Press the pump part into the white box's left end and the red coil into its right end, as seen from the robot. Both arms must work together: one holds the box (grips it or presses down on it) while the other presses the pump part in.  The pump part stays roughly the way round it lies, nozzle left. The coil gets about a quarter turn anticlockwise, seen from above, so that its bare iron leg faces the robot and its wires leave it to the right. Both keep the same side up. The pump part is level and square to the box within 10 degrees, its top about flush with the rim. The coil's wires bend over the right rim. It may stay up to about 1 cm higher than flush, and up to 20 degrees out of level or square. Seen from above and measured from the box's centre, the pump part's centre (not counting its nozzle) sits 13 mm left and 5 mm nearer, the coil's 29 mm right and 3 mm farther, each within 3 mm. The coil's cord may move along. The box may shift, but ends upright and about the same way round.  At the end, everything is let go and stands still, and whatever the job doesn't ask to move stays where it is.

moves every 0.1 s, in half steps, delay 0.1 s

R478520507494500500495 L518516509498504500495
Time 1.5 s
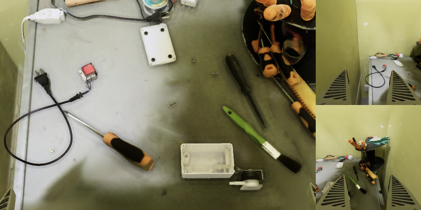C565 R569647290498538593600500502119e554597129 L437645285495535594600500505119e444597123

R457540514488500499495 L535534520496506500495
R459536516490500500494 L533536520496506502492
R459534518490500498492 L533534522496506502492
R455542518486500497492 L537538524494508500492
R461536518488500499495 L533532522496508500492
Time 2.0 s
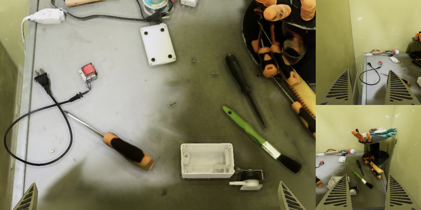C565 R557659293498548588600500502105e554605134 L446654290500539592600500500104e442604127

R461534520490500500492 L535532522496508502492
R455542520488500497492 L541540524494508502492
R461538516490500498494 L533534522496506502492
R467538522490500500492 L531532523496506502492
R469544523488500499492 L533536522496508502492
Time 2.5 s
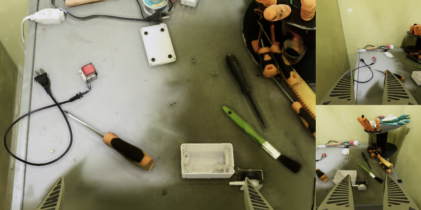C565 R546669297498557582600500502089e552617142 L456663295506542590600500493086e439614134

R475538523490500498495 L531532521496506502492
R487520515 L517518513498504500492
R495518514496500500494 L504504506500500500492
R499524514496500500495 L500502502500500500492
R497524516496500500500 L500500502500500500492
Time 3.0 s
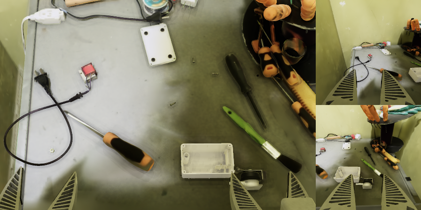C565 R543676301498561579600499503079e548624151 L460667298509544589600500490069e438619138

R495520514 L500500500500500500492
R496514510496500500500 L500502500500500500492
R496512508 L500502500500500500492
R496510508 L500500500500500500492
R498512506 L500498500500500500492
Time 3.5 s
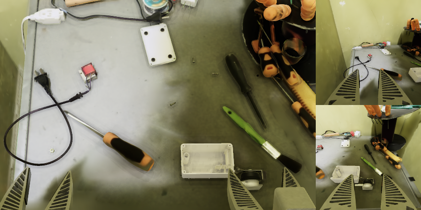C565 R542680303498563577600499503079e547628155 L460667298509544589600500490052e438619138

R500510506498500500500 L500500500500500500492
R498506508 L500500500500500500492
R498506506 L500500500500500500492
R498506502 L500500500500500500492
L500500500500500500492
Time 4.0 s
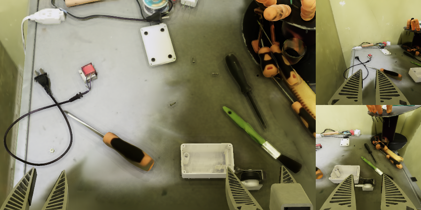C565 R542682304499564577600499503079e546629157 L460667298509544589600500490035e438619138

L500500500500500500492
L500500500500500500492
L500500500500500500492
L500500500500500500492
L500500500500500500492
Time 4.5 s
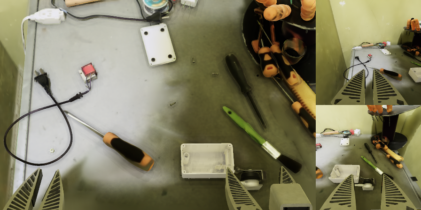C565 R542682304499564577600499503079e546629157 L460667298509544589600500490017e438619138

L500500500500500500492
L500500500500500500494
L500500500500500500495
L500500500500500500495
hold
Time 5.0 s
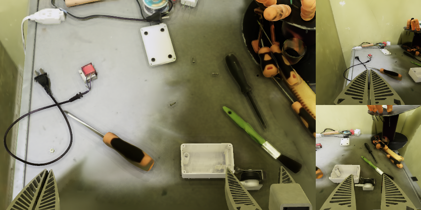C565 R542682304498564577600499503079e546629157 L460667298509544589600500490000e438619138

hold
hold
R500508496500502500521
R500518492500502500521
R500528490498502500512
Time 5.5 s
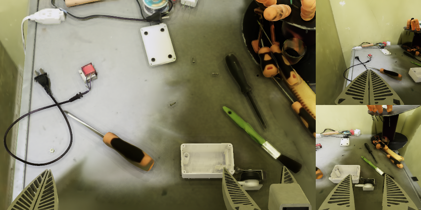C565 R541683304499564577600500502097e546628156 L460667298509544589600500490000e438619138

R502532490
R504528494
R504524498
R502516506
R501508512
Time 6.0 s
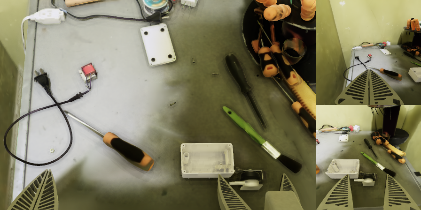C565 R542690304499565576600499502099e546628156 L460667298509544589600500490000e438619138

R501502518
R499502514
R500502510e509512512
R500502504e512508507
R504504506
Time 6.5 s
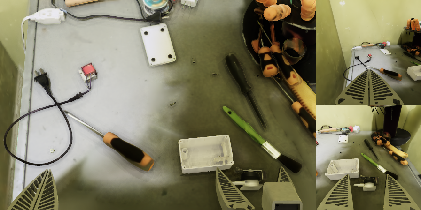C565 R541689307499564577600500502099e546630159 L460667298509544589600500490000e438619138

R504504508
R504502508
R502502504
R502504500500500500495
R502504498500500500495
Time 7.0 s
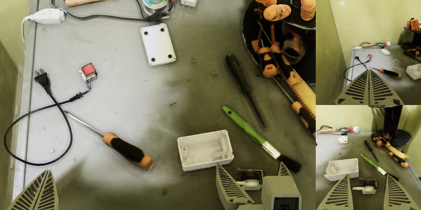C565 R542690309499564577600500502097e546631161 L460667298509544589600500490000e438619138

R502502498500500500495
hold
hold
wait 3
R500498500500500500495
R500498500500500500495
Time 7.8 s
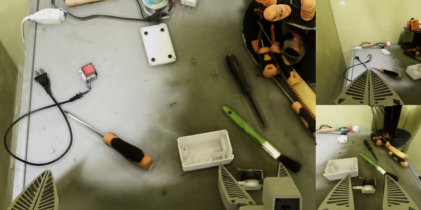C565 R542690309499564577600500502090e547631161 L460667298509544589600500490000e438619138

R500500500500500500492
R500500500500500500492
R500500500500500500492
R500500500500500500492
R500500500500500500492
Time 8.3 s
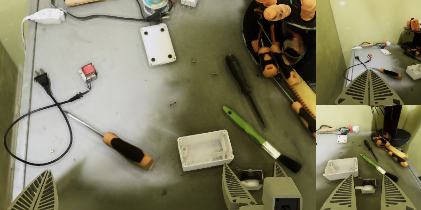C565 R542690309499564577600500502073e547631161 L460667298509544589600500490000e438619138

R500500500500500500492
hold
hold
hold
hold
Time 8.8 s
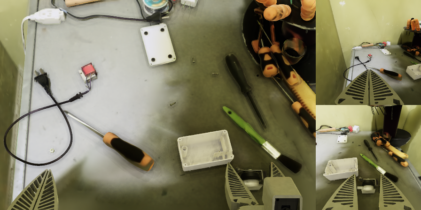C565 R542690309499564577600500502065e547631161 L460667298509544589600500490000e438619138

hold
R500500500500500500495
R500500500500500500495
R500500500500500500492
R500500500500500500492
R500500500500500500492
R500500500500500500492
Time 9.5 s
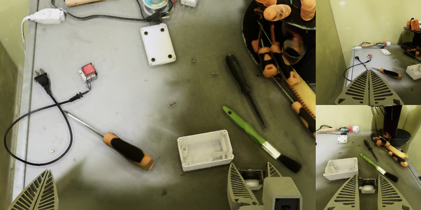C565 R542690309499564577600500502053e547631161 L460667298509544589600500490000e438619138

R500500500500500500495
R500500500500500500495
R500500500500500500506
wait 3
R500470500
R498440500
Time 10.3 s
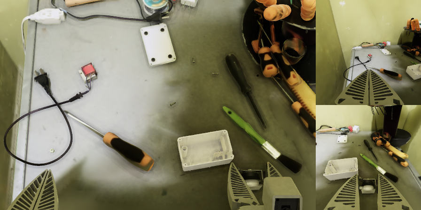C565 R542688308499564577600500502053e546632161 L460667298509544589600500490000e438619138

R484434507
R475442511
R455462516500494498500
R449480518500488498500
R455490518500490498500
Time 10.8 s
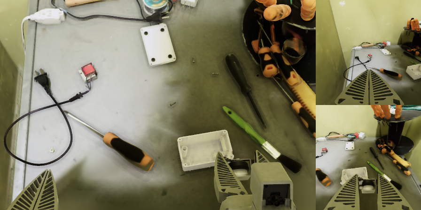C565 R532676311495564576600500507053e544634166 L460667298509544589600500490000e438619138

R461500514500490498500
R469502511500490498500
R474504507500492500500
R478504507500494500500
R478502505500494500500
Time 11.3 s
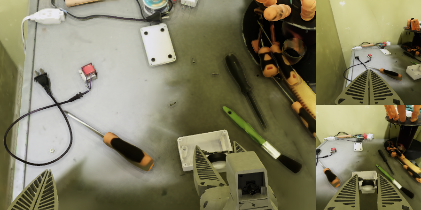C565 R524677313490564576599500514053e545636171 L460667298509544589600500490000e438619138

R482500505500494500500
R484502503
R486504501500496500500
R488504501
R488502503500496500500
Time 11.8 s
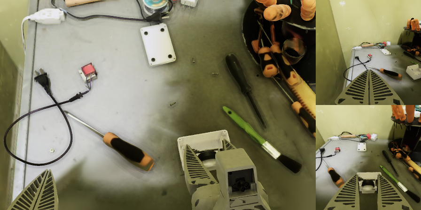C565 R521677313487564575599500517053e546637172 L460667298509544589600500490000e438619138

R488498505
R492500502
R496502500
hold
hold
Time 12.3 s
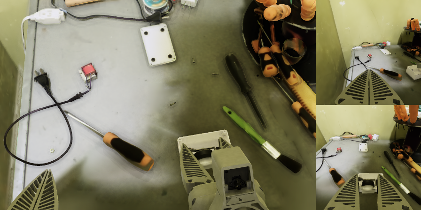C565 R520677314486564576598500518053e546638173 L460667298509544589600500490000e438619138

hold
R496502504
R496502508
R498502510
R498502508
R498502508
R500502510
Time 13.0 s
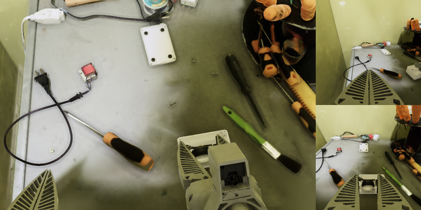C565 R519677316486564575598500519053e545638175 L460667298509544589600500490000e438619138

R499502512
R500502508
R500504506
R500508508
R500506508
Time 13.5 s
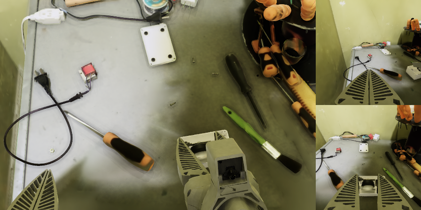C565 R518679317486565575598499519053e545639177 L460667298509544589600500490000e438619138

R500502508
R500504506
R500506506
R500508504
R502508502
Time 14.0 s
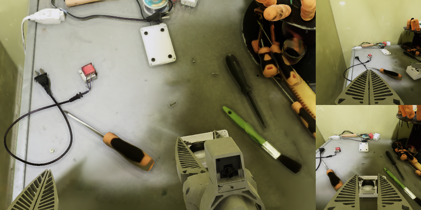C565 R518681319486564575598499519053e545639177 L460667298509544589600500490000e438619138

R502510500
R502510500
R502512500
R502512500
R500506500
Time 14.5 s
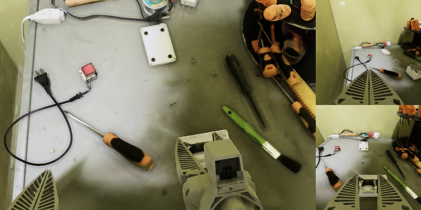C565 R518683319486564575598500519053e545638176 L460667298509544589600500490000e438619138

hold
hold
hold
R502500502500500500514
R502500502500500500511
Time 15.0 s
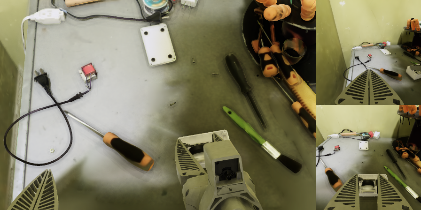C565 R518683319486564575598500519057e545638176 L460667298509544589600500490000e438619138

R502500500500500500506
hold
hold
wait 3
R508484502
R516470503
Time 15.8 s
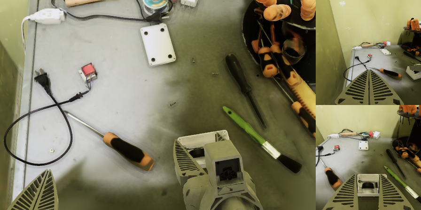C565 R519683319486564575598500519062e546639177 L460667298509544589600500490000e438619138

R536474506500498500495
R550486506500498500495
R554498507500500498492
R550506504500500498492
R534518502500498500492
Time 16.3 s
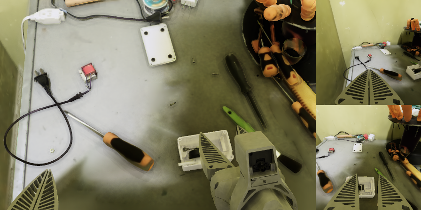C565 R530680320486564575598499519050e550640179 L460667298509544589600500490000e438619138

R518526501500498500492
R506536498500500500492
R500540498500500500492
R500526496498500500492
R500510498498500500492
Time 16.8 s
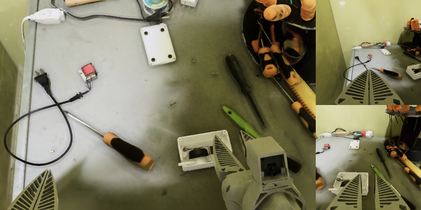C565 R533686321485564575598500520033e553640177 L460667298509544589600500490000e438619138

R500502500500500500492
R500502498500500500495
hold
hold
hold
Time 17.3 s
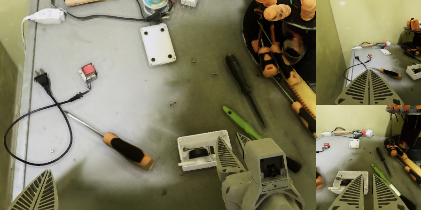C565 R533687321485564575598500520025e553640176 L460667298509544589600500490000e438619138

hold
R500502500500500500495
R500502500500500500495
R500500500500500500492
R500500500500500500492
R500500500500500500493
R500500500500500500495
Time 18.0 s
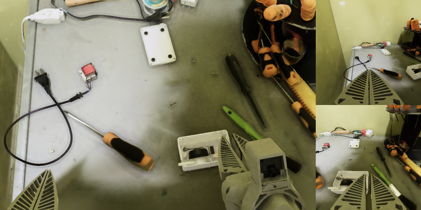C565 R533687321485564575598500520009e553640176 L460667298509544589600500490000e438619138

R500500500500500500495
hold
hold
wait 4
R500494500 L525506515500508500500
R500486500 L551514530500516500500
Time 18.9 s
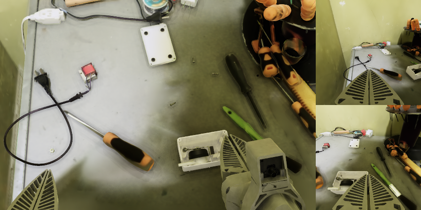C565 R533687321485564575598500520002e552640177 L461667299510544589599500489000e437620140

R500484500 L553514532502516500500
R485490513500506500500 L552512536502516502500
R471496527500510500500 L558514539502520502500
R473498529500510500500 L550512534502518500500
R475496529500512500500 L552514534500516500500
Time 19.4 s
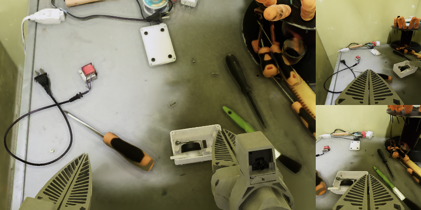C565 R528685324488564576599500515002e547640180 L475671307524543587596501473000e433629152

R471498531500512498500 L560516537500518500500
R471496529500510500500 L552512534502518500500
R470494533502512500500 L552514536502518500500
R466494536502514500500 L560514539500518500500
R471494531500510500500 L546510534500514500500
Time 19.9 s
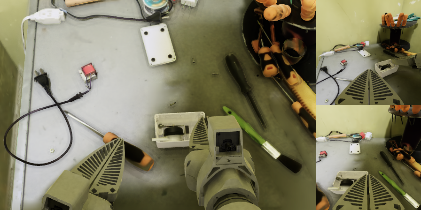C565 R520686331496565576600500505002e537638185 L489675315537543582591500459000e430635165

R487494517 L537508532502512500500
R500498508 L537510530500510498500
R502502504e516510505 L533508528500508498500
R504500504e520510505 L521504517500506500500
R506498504 L519504513500506500500
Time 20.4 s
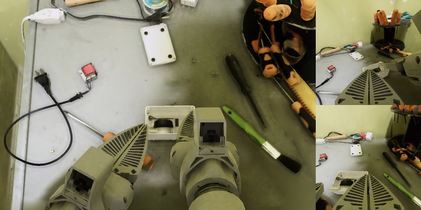C565 R518686332498565576600500503002e533637188 L496677322543543580588501452000e429639176

R502498504 L519506513
L515506513500504500500
R500500502 L514504511
Re518510505 L512504509500504500500
Re522510505 L510504508
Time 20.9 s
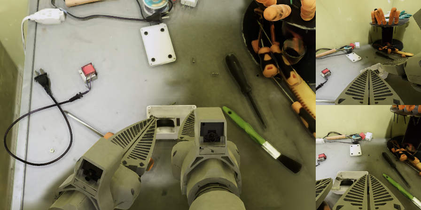C565 R518687332498565576600500503002e535638188 L500678325546543578586501449000e429641180

R506498504 L510504508
L512502507500504498500
R500500502 L510502506
L506500504
hold
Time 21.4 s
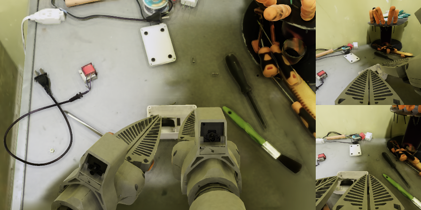C565 R519687333498565576600499503002e537639189 L502679326547542577585500448000e429641182

hold
hold
hold
hold
L504502504
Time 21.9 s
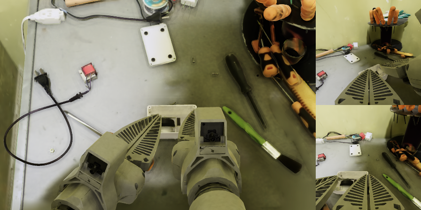C565 R519687333498565576600500503002e537639189 L502679327547542577585500448000e429641183

L506504508
L508502508
L504500506
L504502508
L506502508
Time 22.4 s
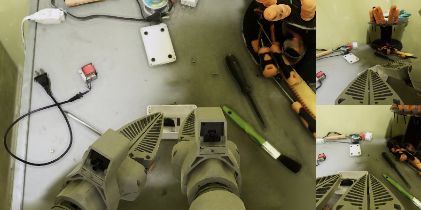C565 R519687333498565576600500503002e537639189 L503680328548543577585500447000e430642185

L506502510
L502502508
L502502508
L504504508
L504504508
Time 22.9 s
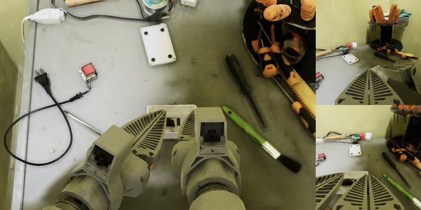C565 R519687333498565576600500503002e537639189 L504681330548542577585500447000e430642186

L502506506
L500508506
L498506504
L498506504
L498510502
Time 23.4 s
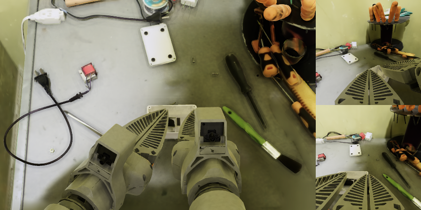C565 R519687333498565576600500503002e537639189 L505682331548542577585500447000e431642187

L498508502
L498508502
L498512500
L498510500
L498510500
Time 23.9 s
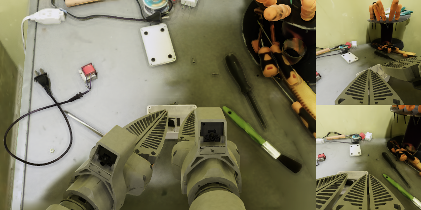C565 R519687333498565576600500503002e537639189 L505684331548542577585500447000e431642187

L498514500
L498512500
L498514498
L498518498
L498518498
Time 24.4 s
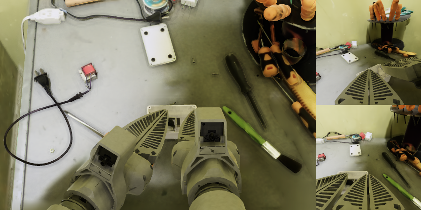C565 R519687333498565576600500503002e537639189 L505685332548541578585500447000e431642187

L498516496
L496516494
L496516494
L496514494
L496514494
L496516494
L496516494
L496514494
L489490487498496502500
L481464481498496502500
R500500500500500500523 L463456476498492502500
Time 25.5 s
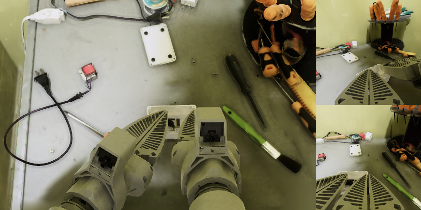C565 R519687333498565576600500503002e537639189 L504682330547542578586500448000e431642185

R500500500500500500523 L445460473500488502500
R500500500500500500514 L455476478500490502500
Re516506503 L451482476500488502500
Re518508503 L437478475500484502500
L439480471500486500500
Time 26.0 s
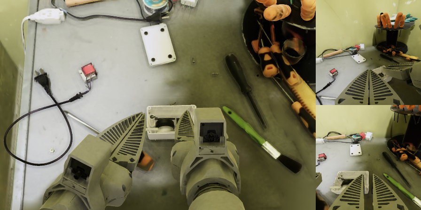C565 R519687333498565576600499503023e538640190 L491673324539542582590500457000e430639175

R498488500500500500505 L439480471500486500500
R498474500500500500505 L437476469500484500500
R500472498 L441476471500484500500
R502472498 L441478469498486500500
R502472498e509506514 L437478469498486500500
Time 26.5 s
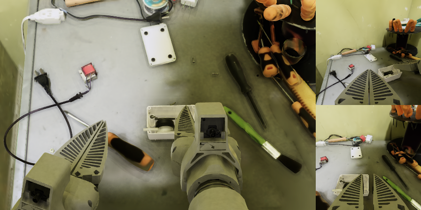C565 R518681333498564577600500503026e538640192 L476667318528541587595501469000e432635162

R502474498e511506515 L439478471500486500500
R475486511496490498510 L441478471500484500500
R447498522492480498510 L437474469500484500500
R439500525490476498506 L441476471500486500500
R441500525490476496509 L441478471500486500500
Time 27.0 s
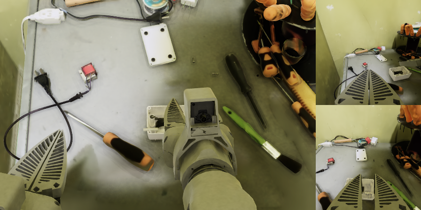C565 R510678336491568573599499513035e539641203 L461661311517541590598501481000e435629152

R439500529490476496508 L437476469500484500500
R458500532492478492505e567506615 L439476471500484500500
R458500538490476492508e558492623 L465486482500490500500
R458498542492474490508 L488494493
R464496538494478492500 L496496500
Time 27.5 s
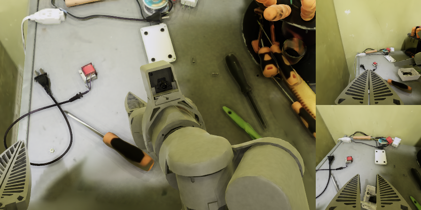C565 R492679342476574563594500535048e547640227 L451657306509541591600501490000e438625145

R462498534492480494508 L496496500
R450500532490476494507
R456496532492478494500
R460500536490486494505
R456510532488490493505
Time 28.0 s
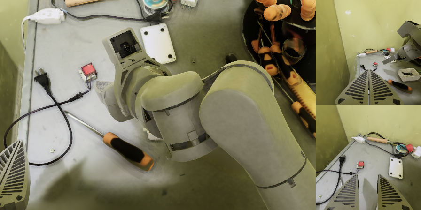C565 R479680349469580552586500551056e549631247 L451657306508541591600501490000e438625145

R457506530490492494500e489440572
R481498523494496496500e508460550
R501500530496506496500
R495514522492508494500
R485514515492506494500
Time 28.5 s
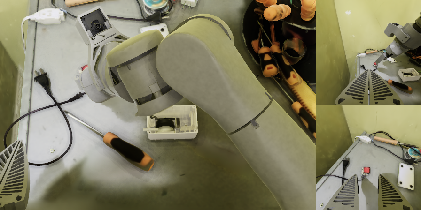C565 R471683353471585545585500553058e545621258 L451657306508541591600501491000e438625145

R489508516494506496500e487466527
R491506512494504498500e495470524
R505502518496506498500
R502502510496504498500
R502504508498504498500
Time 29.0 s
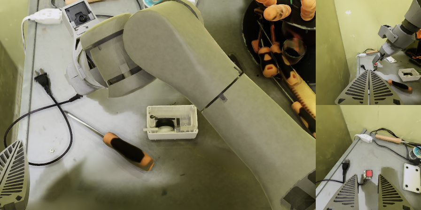C565 R467685355475587542586500551058e540614263 L451657306508541591600501491000e438625145

R502504508498504498500
R500506506496504498500e497478516
R502504508496504498500e499476518
R511498515
R510498504
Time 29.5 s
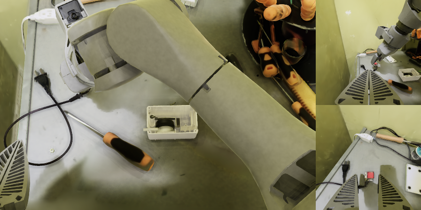C565 R466687357477588541587500550058e538610264 L451657306508541591600501491000e438625145

R506500498
R506500498
R508500498
R508500502
R506500502
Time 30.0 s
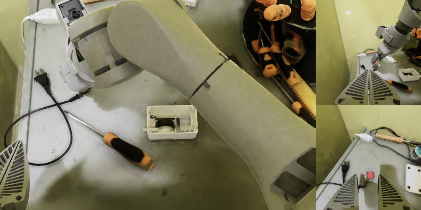C565 R466686357477588541587500549058e538609265 L451657306508541591600501491000e438625145

hold
hold
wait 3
R498512506496500496495
R498522510492502496495
R493514516494502496494
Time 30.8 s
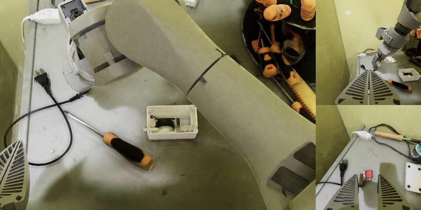C565 R467690357479590538587500548053e535606266 L451657306508541591600501491000e438625145

R493510514498500498493
R491506512498500498495
R496508508
R494500508e482476501
R496504504
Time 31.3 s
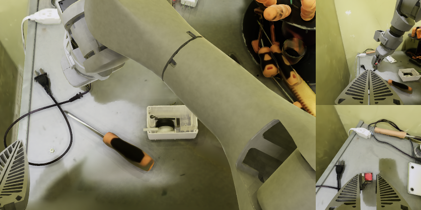C565 R466693359481591536588500548046e528598267 L451657306508541591600501491000e438625145

R496508504
R496508502
R498502502500500500495
R498500502500500500495
R496498502502498500492
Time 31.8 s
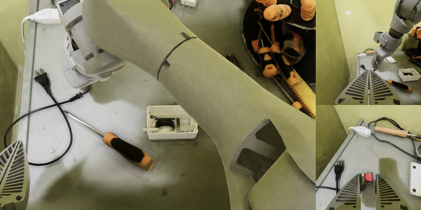C565 R466694359481592535588500548041e526597266 L451657306508541591600501491000e438625145

R496498502502498500492
R500502500500500500495
hold
hold
hold
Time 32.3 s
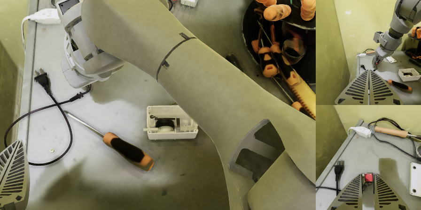C565 R466694359481591535588500548033e526597266 L450657306508541591600501491000e438625145

R498498502500500500495
R500498500500500500495
R500496500500500500492e508502504
R502502498500500500492
R504498506502500500495
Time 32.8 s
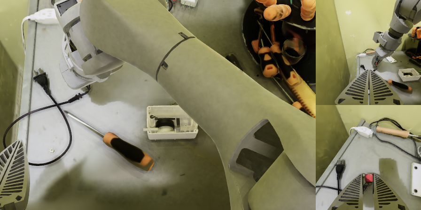C565 R466694360481591536588500548028e527597266 L450657306508541591600501491000e438625145

R498500500500500500506
Re496494500
hold
hold
hold
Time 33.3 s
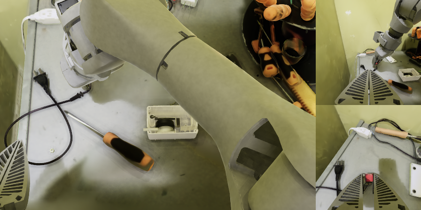C565 R465694359480591536588500548028e527597267 L450657306508541591600501491000e438625145

hold
hold
hold
hold
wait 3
R494468500504492504500
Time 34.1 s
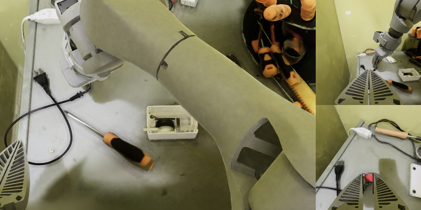C565 R465694360481591536588500548028e530598267 L450657306508541591600501491000e438625145

R488436499510484506500
R490422496514484509500
R488416493514488511500
R486412491516490511500
R484410493516490511500
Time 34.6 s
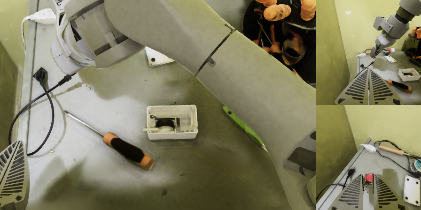C565 R460671360468584544582500557028e542605270 L450657306508541591600501491000e438625145

R480408491516490511500
R482402495515492513500
R480402493515492513500e540500510
R480402495517494513500e539494514
R482392505519494513500
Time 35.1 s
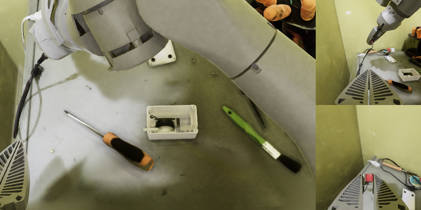C565 R454646358456573553577501563028e551607271 L450657306508541591600501491000e438625145

R482394501517492513500
R490406496514490509500
R496418490512488505500
R511436484506484500500e545458528
R521450481502482496500e555446533
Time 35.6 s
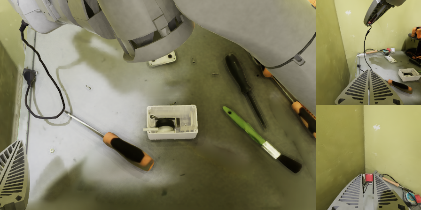C565 R452626355446564554570500571028e558602275 L450657306508541591600501491000e438625145

R543458490502482490500
R549474480499478486500
R559494473493474480500e551424526
R567502473491474478500e555414525
R577492482493476478500
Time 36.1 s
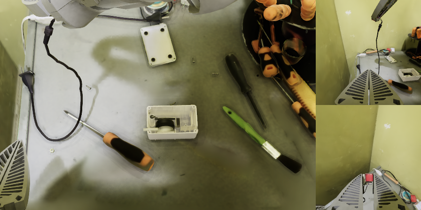C565 R463622348444573538553496585028e570587281 L450657306508541591600501491000e438625145

R577496482493476476500
R573500475491474476500
R571496475491474478500e544400502
R571492477491476478500e544396496
R567476489495476482500
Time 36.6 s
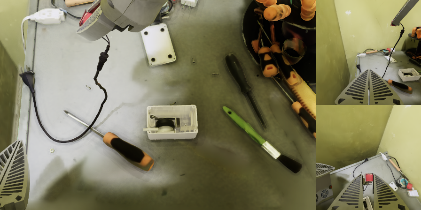C565 R481626339455588517530497595028e579567283 L450657306508541591600501491000e438625145

R561486485495476482500
R559502481495478482500
R553518482497480486500
R549532486497482488500
R531524489498488492500e510482494
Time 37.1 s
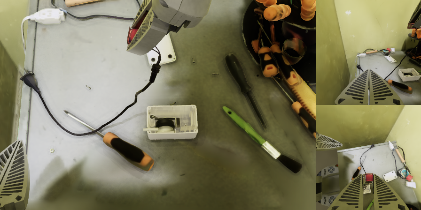C565 R497631334467594504511499599028e584555281 L450657306508541591600501491000e438625145

R524528493498490494500e510492494
R530542493500490492500
R530546491498492492500
R527552489498492494500
R528562493500494496500
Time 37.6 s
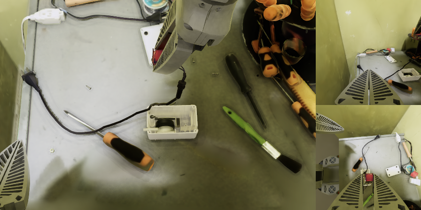C565 R503641332472596501504500600028e588556280 L450657306508541591600501491000e438625145

R528566491500494496500
R526568493498494496500
R524572495498494496500
R522570497
R520570499500496498500
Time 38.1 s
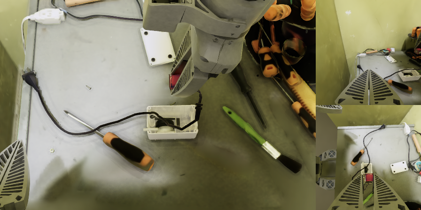C565 R510658331475597500499500600028e591563279 L450657306508541591600501491000e438625145

R520572499
R518566497500498498500e506548494
R514542499e502536496
R508540492
R506538498
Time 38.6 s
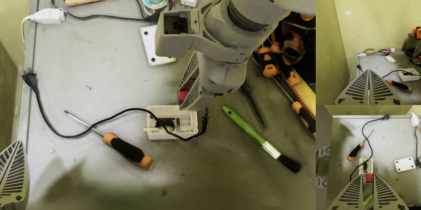C565 R513671331476597499498500600028e592571278 L450657306508541591600501491000e438625145

R504536502
R502530500
R502526500
R502522500
R502518502
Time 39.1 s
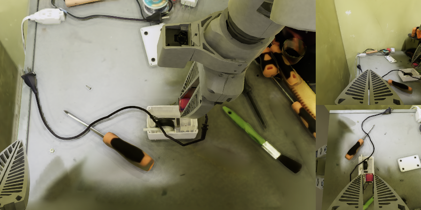C565 R513677331476597499498500600028e592575278 L450657306508541591600501491000e438625145

R502514502
R502514502
R504514500
R504514500
R502510500
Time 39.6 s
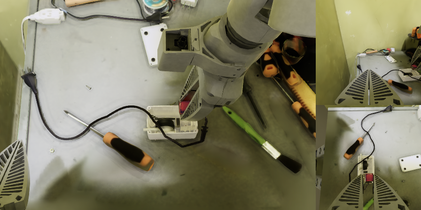C565 R513680331476597499498500600028e592576278 L450657306508541591600501491000e438625145

R502506502
R502504502
R502504500
hold
hold
hold
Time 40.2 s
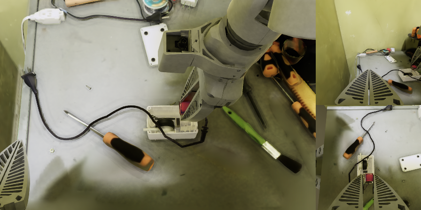C565 R514681331476597499498500600028e592577278 L450657306508541591600501491000e438625145

hold
hold
R500504500
R498508498500498500500
R498512498
R498510500
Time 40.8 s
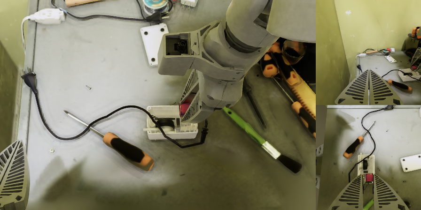C565 R514682331476597499496500600028e591577278 L450657306508541591600501491000e438625145

R498508500
R498510500
R498510500
R500508500500498502500
R500508502
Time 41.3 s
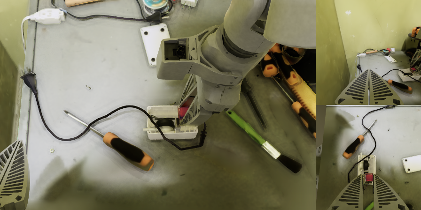C565 R513684331476597499496500600028e591579277 L450657306508541591600501491000e438625145

R502510502
R502510500
R500500500
R500500500
R500498500
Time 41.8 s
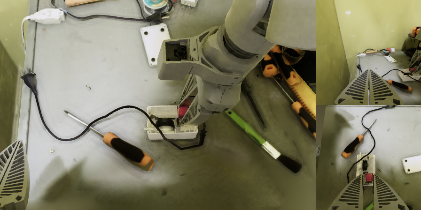C565 R513685331475597499496500600028e591579277 L450657306508541591600501491000e438625145

R502496500
R502496498
R502496498
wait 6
R502500498500502494500
R504498496501504488500
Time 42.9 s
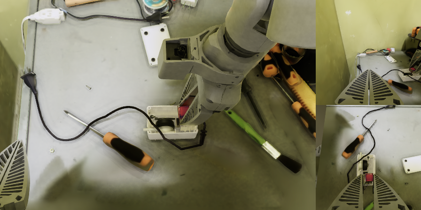C565 R514685331477597499496500600028e591579278 L450657306508541591600501491000e438625145

R500500496500502492500
R498504500
R498506500
R496506502
R496510500
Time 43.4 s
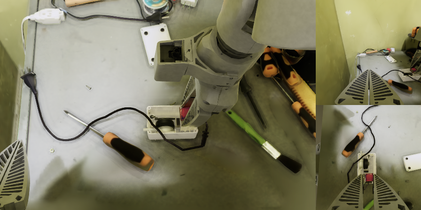C565 R514685330481598499497500600028e589578278 L450657306508541591600501491000e438625145

R498512500
R498508500
R498504502
R498502502
R498502502
R498502502
R498502502
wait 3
R498502500 L528510509498504500500
L555520521496508500500
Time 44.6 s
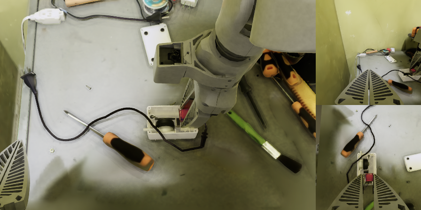C565 R514687331481598500497500600028e588579278 L453657306509541591599500490000e437626147

L559524525494510502500
R500502500 L557522527494510504500
L559522527494508504500
R500502502 L557520527496508502500
R498502502 L557520529496508502500
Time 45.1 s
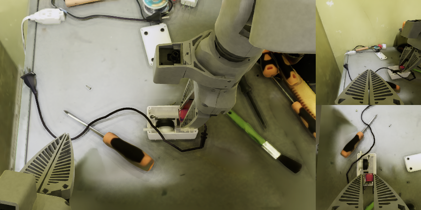C565 R514687331480598500497500600028e588579278 L469663312517546587598500481000e436634159

L559522529494508504500
R500502498 L555520529494508504500
L555520529496508504500
L559522529496508502500
L557522527496508502500
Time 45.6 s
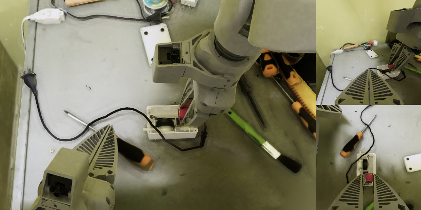C565 R514687331480598500497500600028e588579279 L486669318523551583596500473000e438641173

L555520529496508504500
L559520529494508504500
L557518531494508502500
R500502498500500500514 L546526538496506502500
R500502496500500500505 L540532542
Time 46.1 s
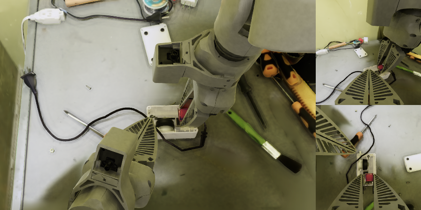C565 R514687331480598500497500600032e588579279 L500676324528556578594500466000e442644186

R500502496 L525520531500502502500
L513518529
L509524528
L509522524
R502490498 L505518516
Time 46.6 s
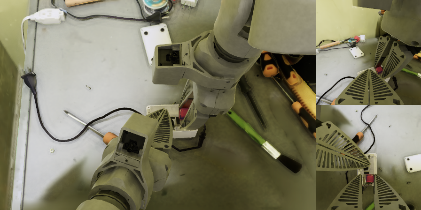C565 R513687331480598500497500600033e588579279 L505682331528556578594501465000e444645193

R502482500 L502516508
R500480502 L498512504
R500480502500500496500 L498512502
R500482502500500492500 L500514500
R498484502500500492500 L500516500
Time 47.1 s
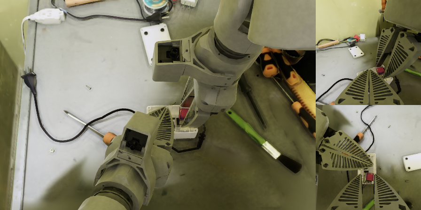C565 R514684330483599500497499600033e587577279 L505685332528556578594501465000e444645194

R500488502 L498512500
R504488502500500490506 L498508498
R506488504501500482506 L498506498
R502488506501498482500 L498506498
R500490506502498490500 L498506498
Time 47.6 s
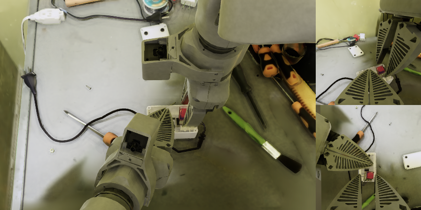C565 R514682330493600500497500600037e581575281 L505685332528556578594501465000e444645193

R500494506 L498506498
R502496504 L498506500
R500496506 L498506500
R500496506 L498504498
R500498504 L498504498
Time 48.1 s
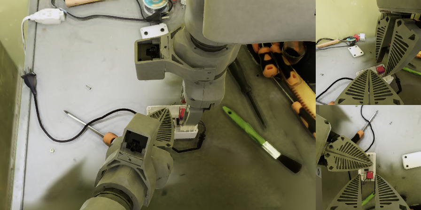C565 R514681331495600500496500600037e578574282 L505686332528556578594501465000e444645193

L498504498
L498504498
R500506504500500500495 L498504498
R502512504500500500495 L498504498
R500516500498498500492 L498504498
R498520500498498500492 L498504498
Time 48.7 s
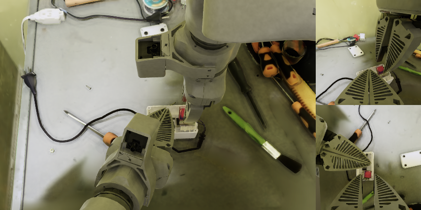C565 R515682332495600501497499600030e578574282 L505686332528556578594501465000e444645193

R496518498498498502492 L498504498
R496516494498498502492 L498504498
R498516494500500500492 L498504498
R500514494500500500492 L498504498
R500514492500500500494 L498504498
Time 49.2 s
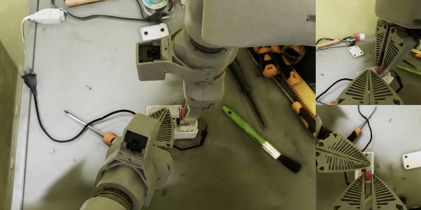C565 R515685332495600500496499600013e577576282 L505686332528556578594501465000e444645193

R500514494500500500495 L498504498
R500514496500500500495 L498504498
R500514496500500500495 L498504498
R502516496500500500495 L498504498
R502518496 L498504498
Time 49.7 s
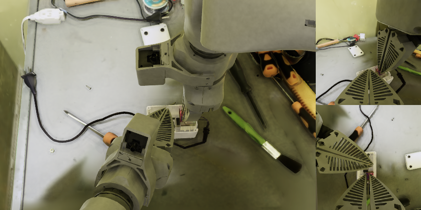C565 R515687331495600500496500600004e577577282 L505686332528556578594501465000e444645193

R502514496 L498504498
R500500500500500500504 L498504498
R500500500500500500506 L498504498
R500498498500500500506 L498504498
R500500496500500500506 L498504498
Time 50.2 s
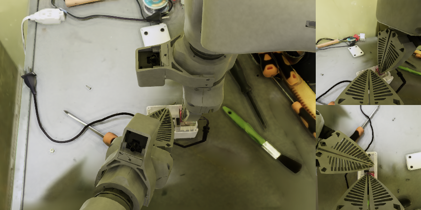C565 R514687330495600500496500600001e578577282 L505686332528556578594501465000e444645193

R500500498500500500505 L498504498
R500500498500500500505 L498504498
R500500498500500500505 L498504498
R502484498500500502512 L498504498
R502470498500500502512 L498504498
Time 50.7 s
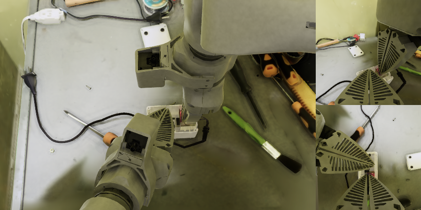C565 R515686330495600500495500600005e579576282 L505686332528556578594501465000e444645193

R504460498500500504537 L498504498
R502456494498498506532 L500504498
R502456494498498508540 L496482492
R498454494498498508533 L495460484
R498472494498498506520 L491444472502500500516
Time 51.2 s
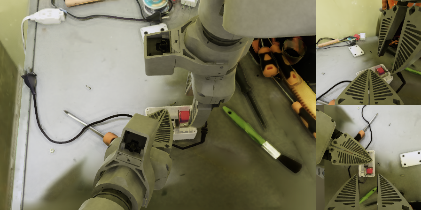C565 R516675330491600500495500600066e583571281 L504683331528557578594500466000e444645192

R496490496500498502506 L490446467502500500516
R494498494 L489462469500500500512
R494500496 L493468474500502500522
R496500496 L495472476502502500521
R496500496 L495476480502500500511
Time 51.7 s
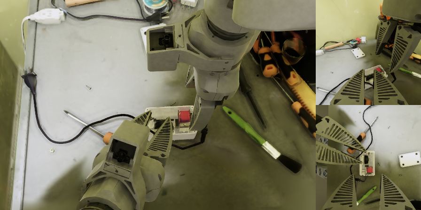C565 R516674330490600500494500600071e585570281 L501673324528556578594500466034e443645189

R496500496 L497482482
L497484488
L494486490
L496488492
L496488492
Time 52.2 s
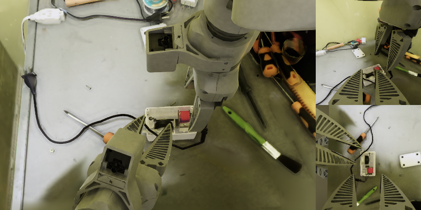C565 R516674329490600499494500600071e585570281 L500671320528556578594500466035e442644186

L498488494
L498486494
L498488494
L500492498
L500494500e510500496
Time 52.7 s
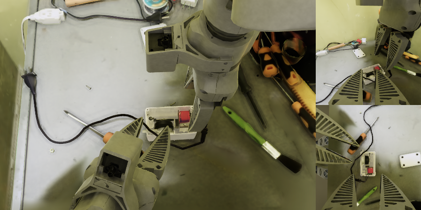C565 R516674329490600499494500600071e585570281 L500669319528556578594500466035e442644185

L502494500e510500496
L506494498
L504494500
L502496500
hold
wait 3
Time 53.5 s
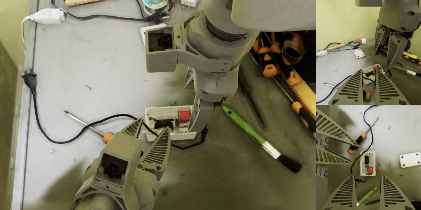C565 R516674329490600499494500600071e585570281 L500669318528556578594500466035e442644185

hold
hold
hold
hold
hold
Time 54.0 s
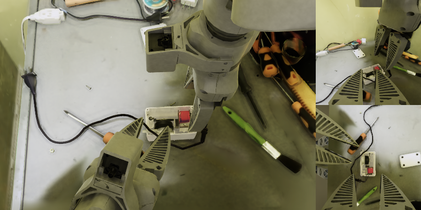C565 R516674329490600499494500600071e585570281 L500669318528556578594501466035e443644184

hold
hold
hold
hold
hold
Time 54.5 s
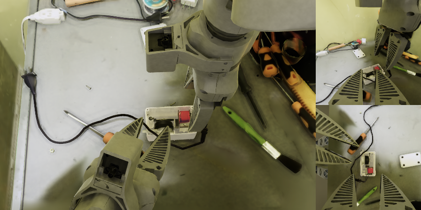C565 R516674329490600499494500600071e585570281 L500669318528556578594501466035e443644184

hold
hold
hold
hold
hold
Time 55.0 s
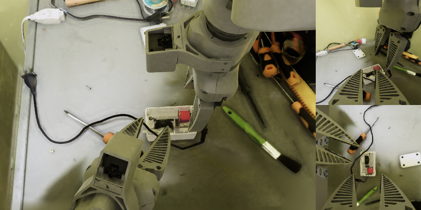C565 R516674329490600499494500600071e585570281 L500669319528556578594501466035e443644184

done
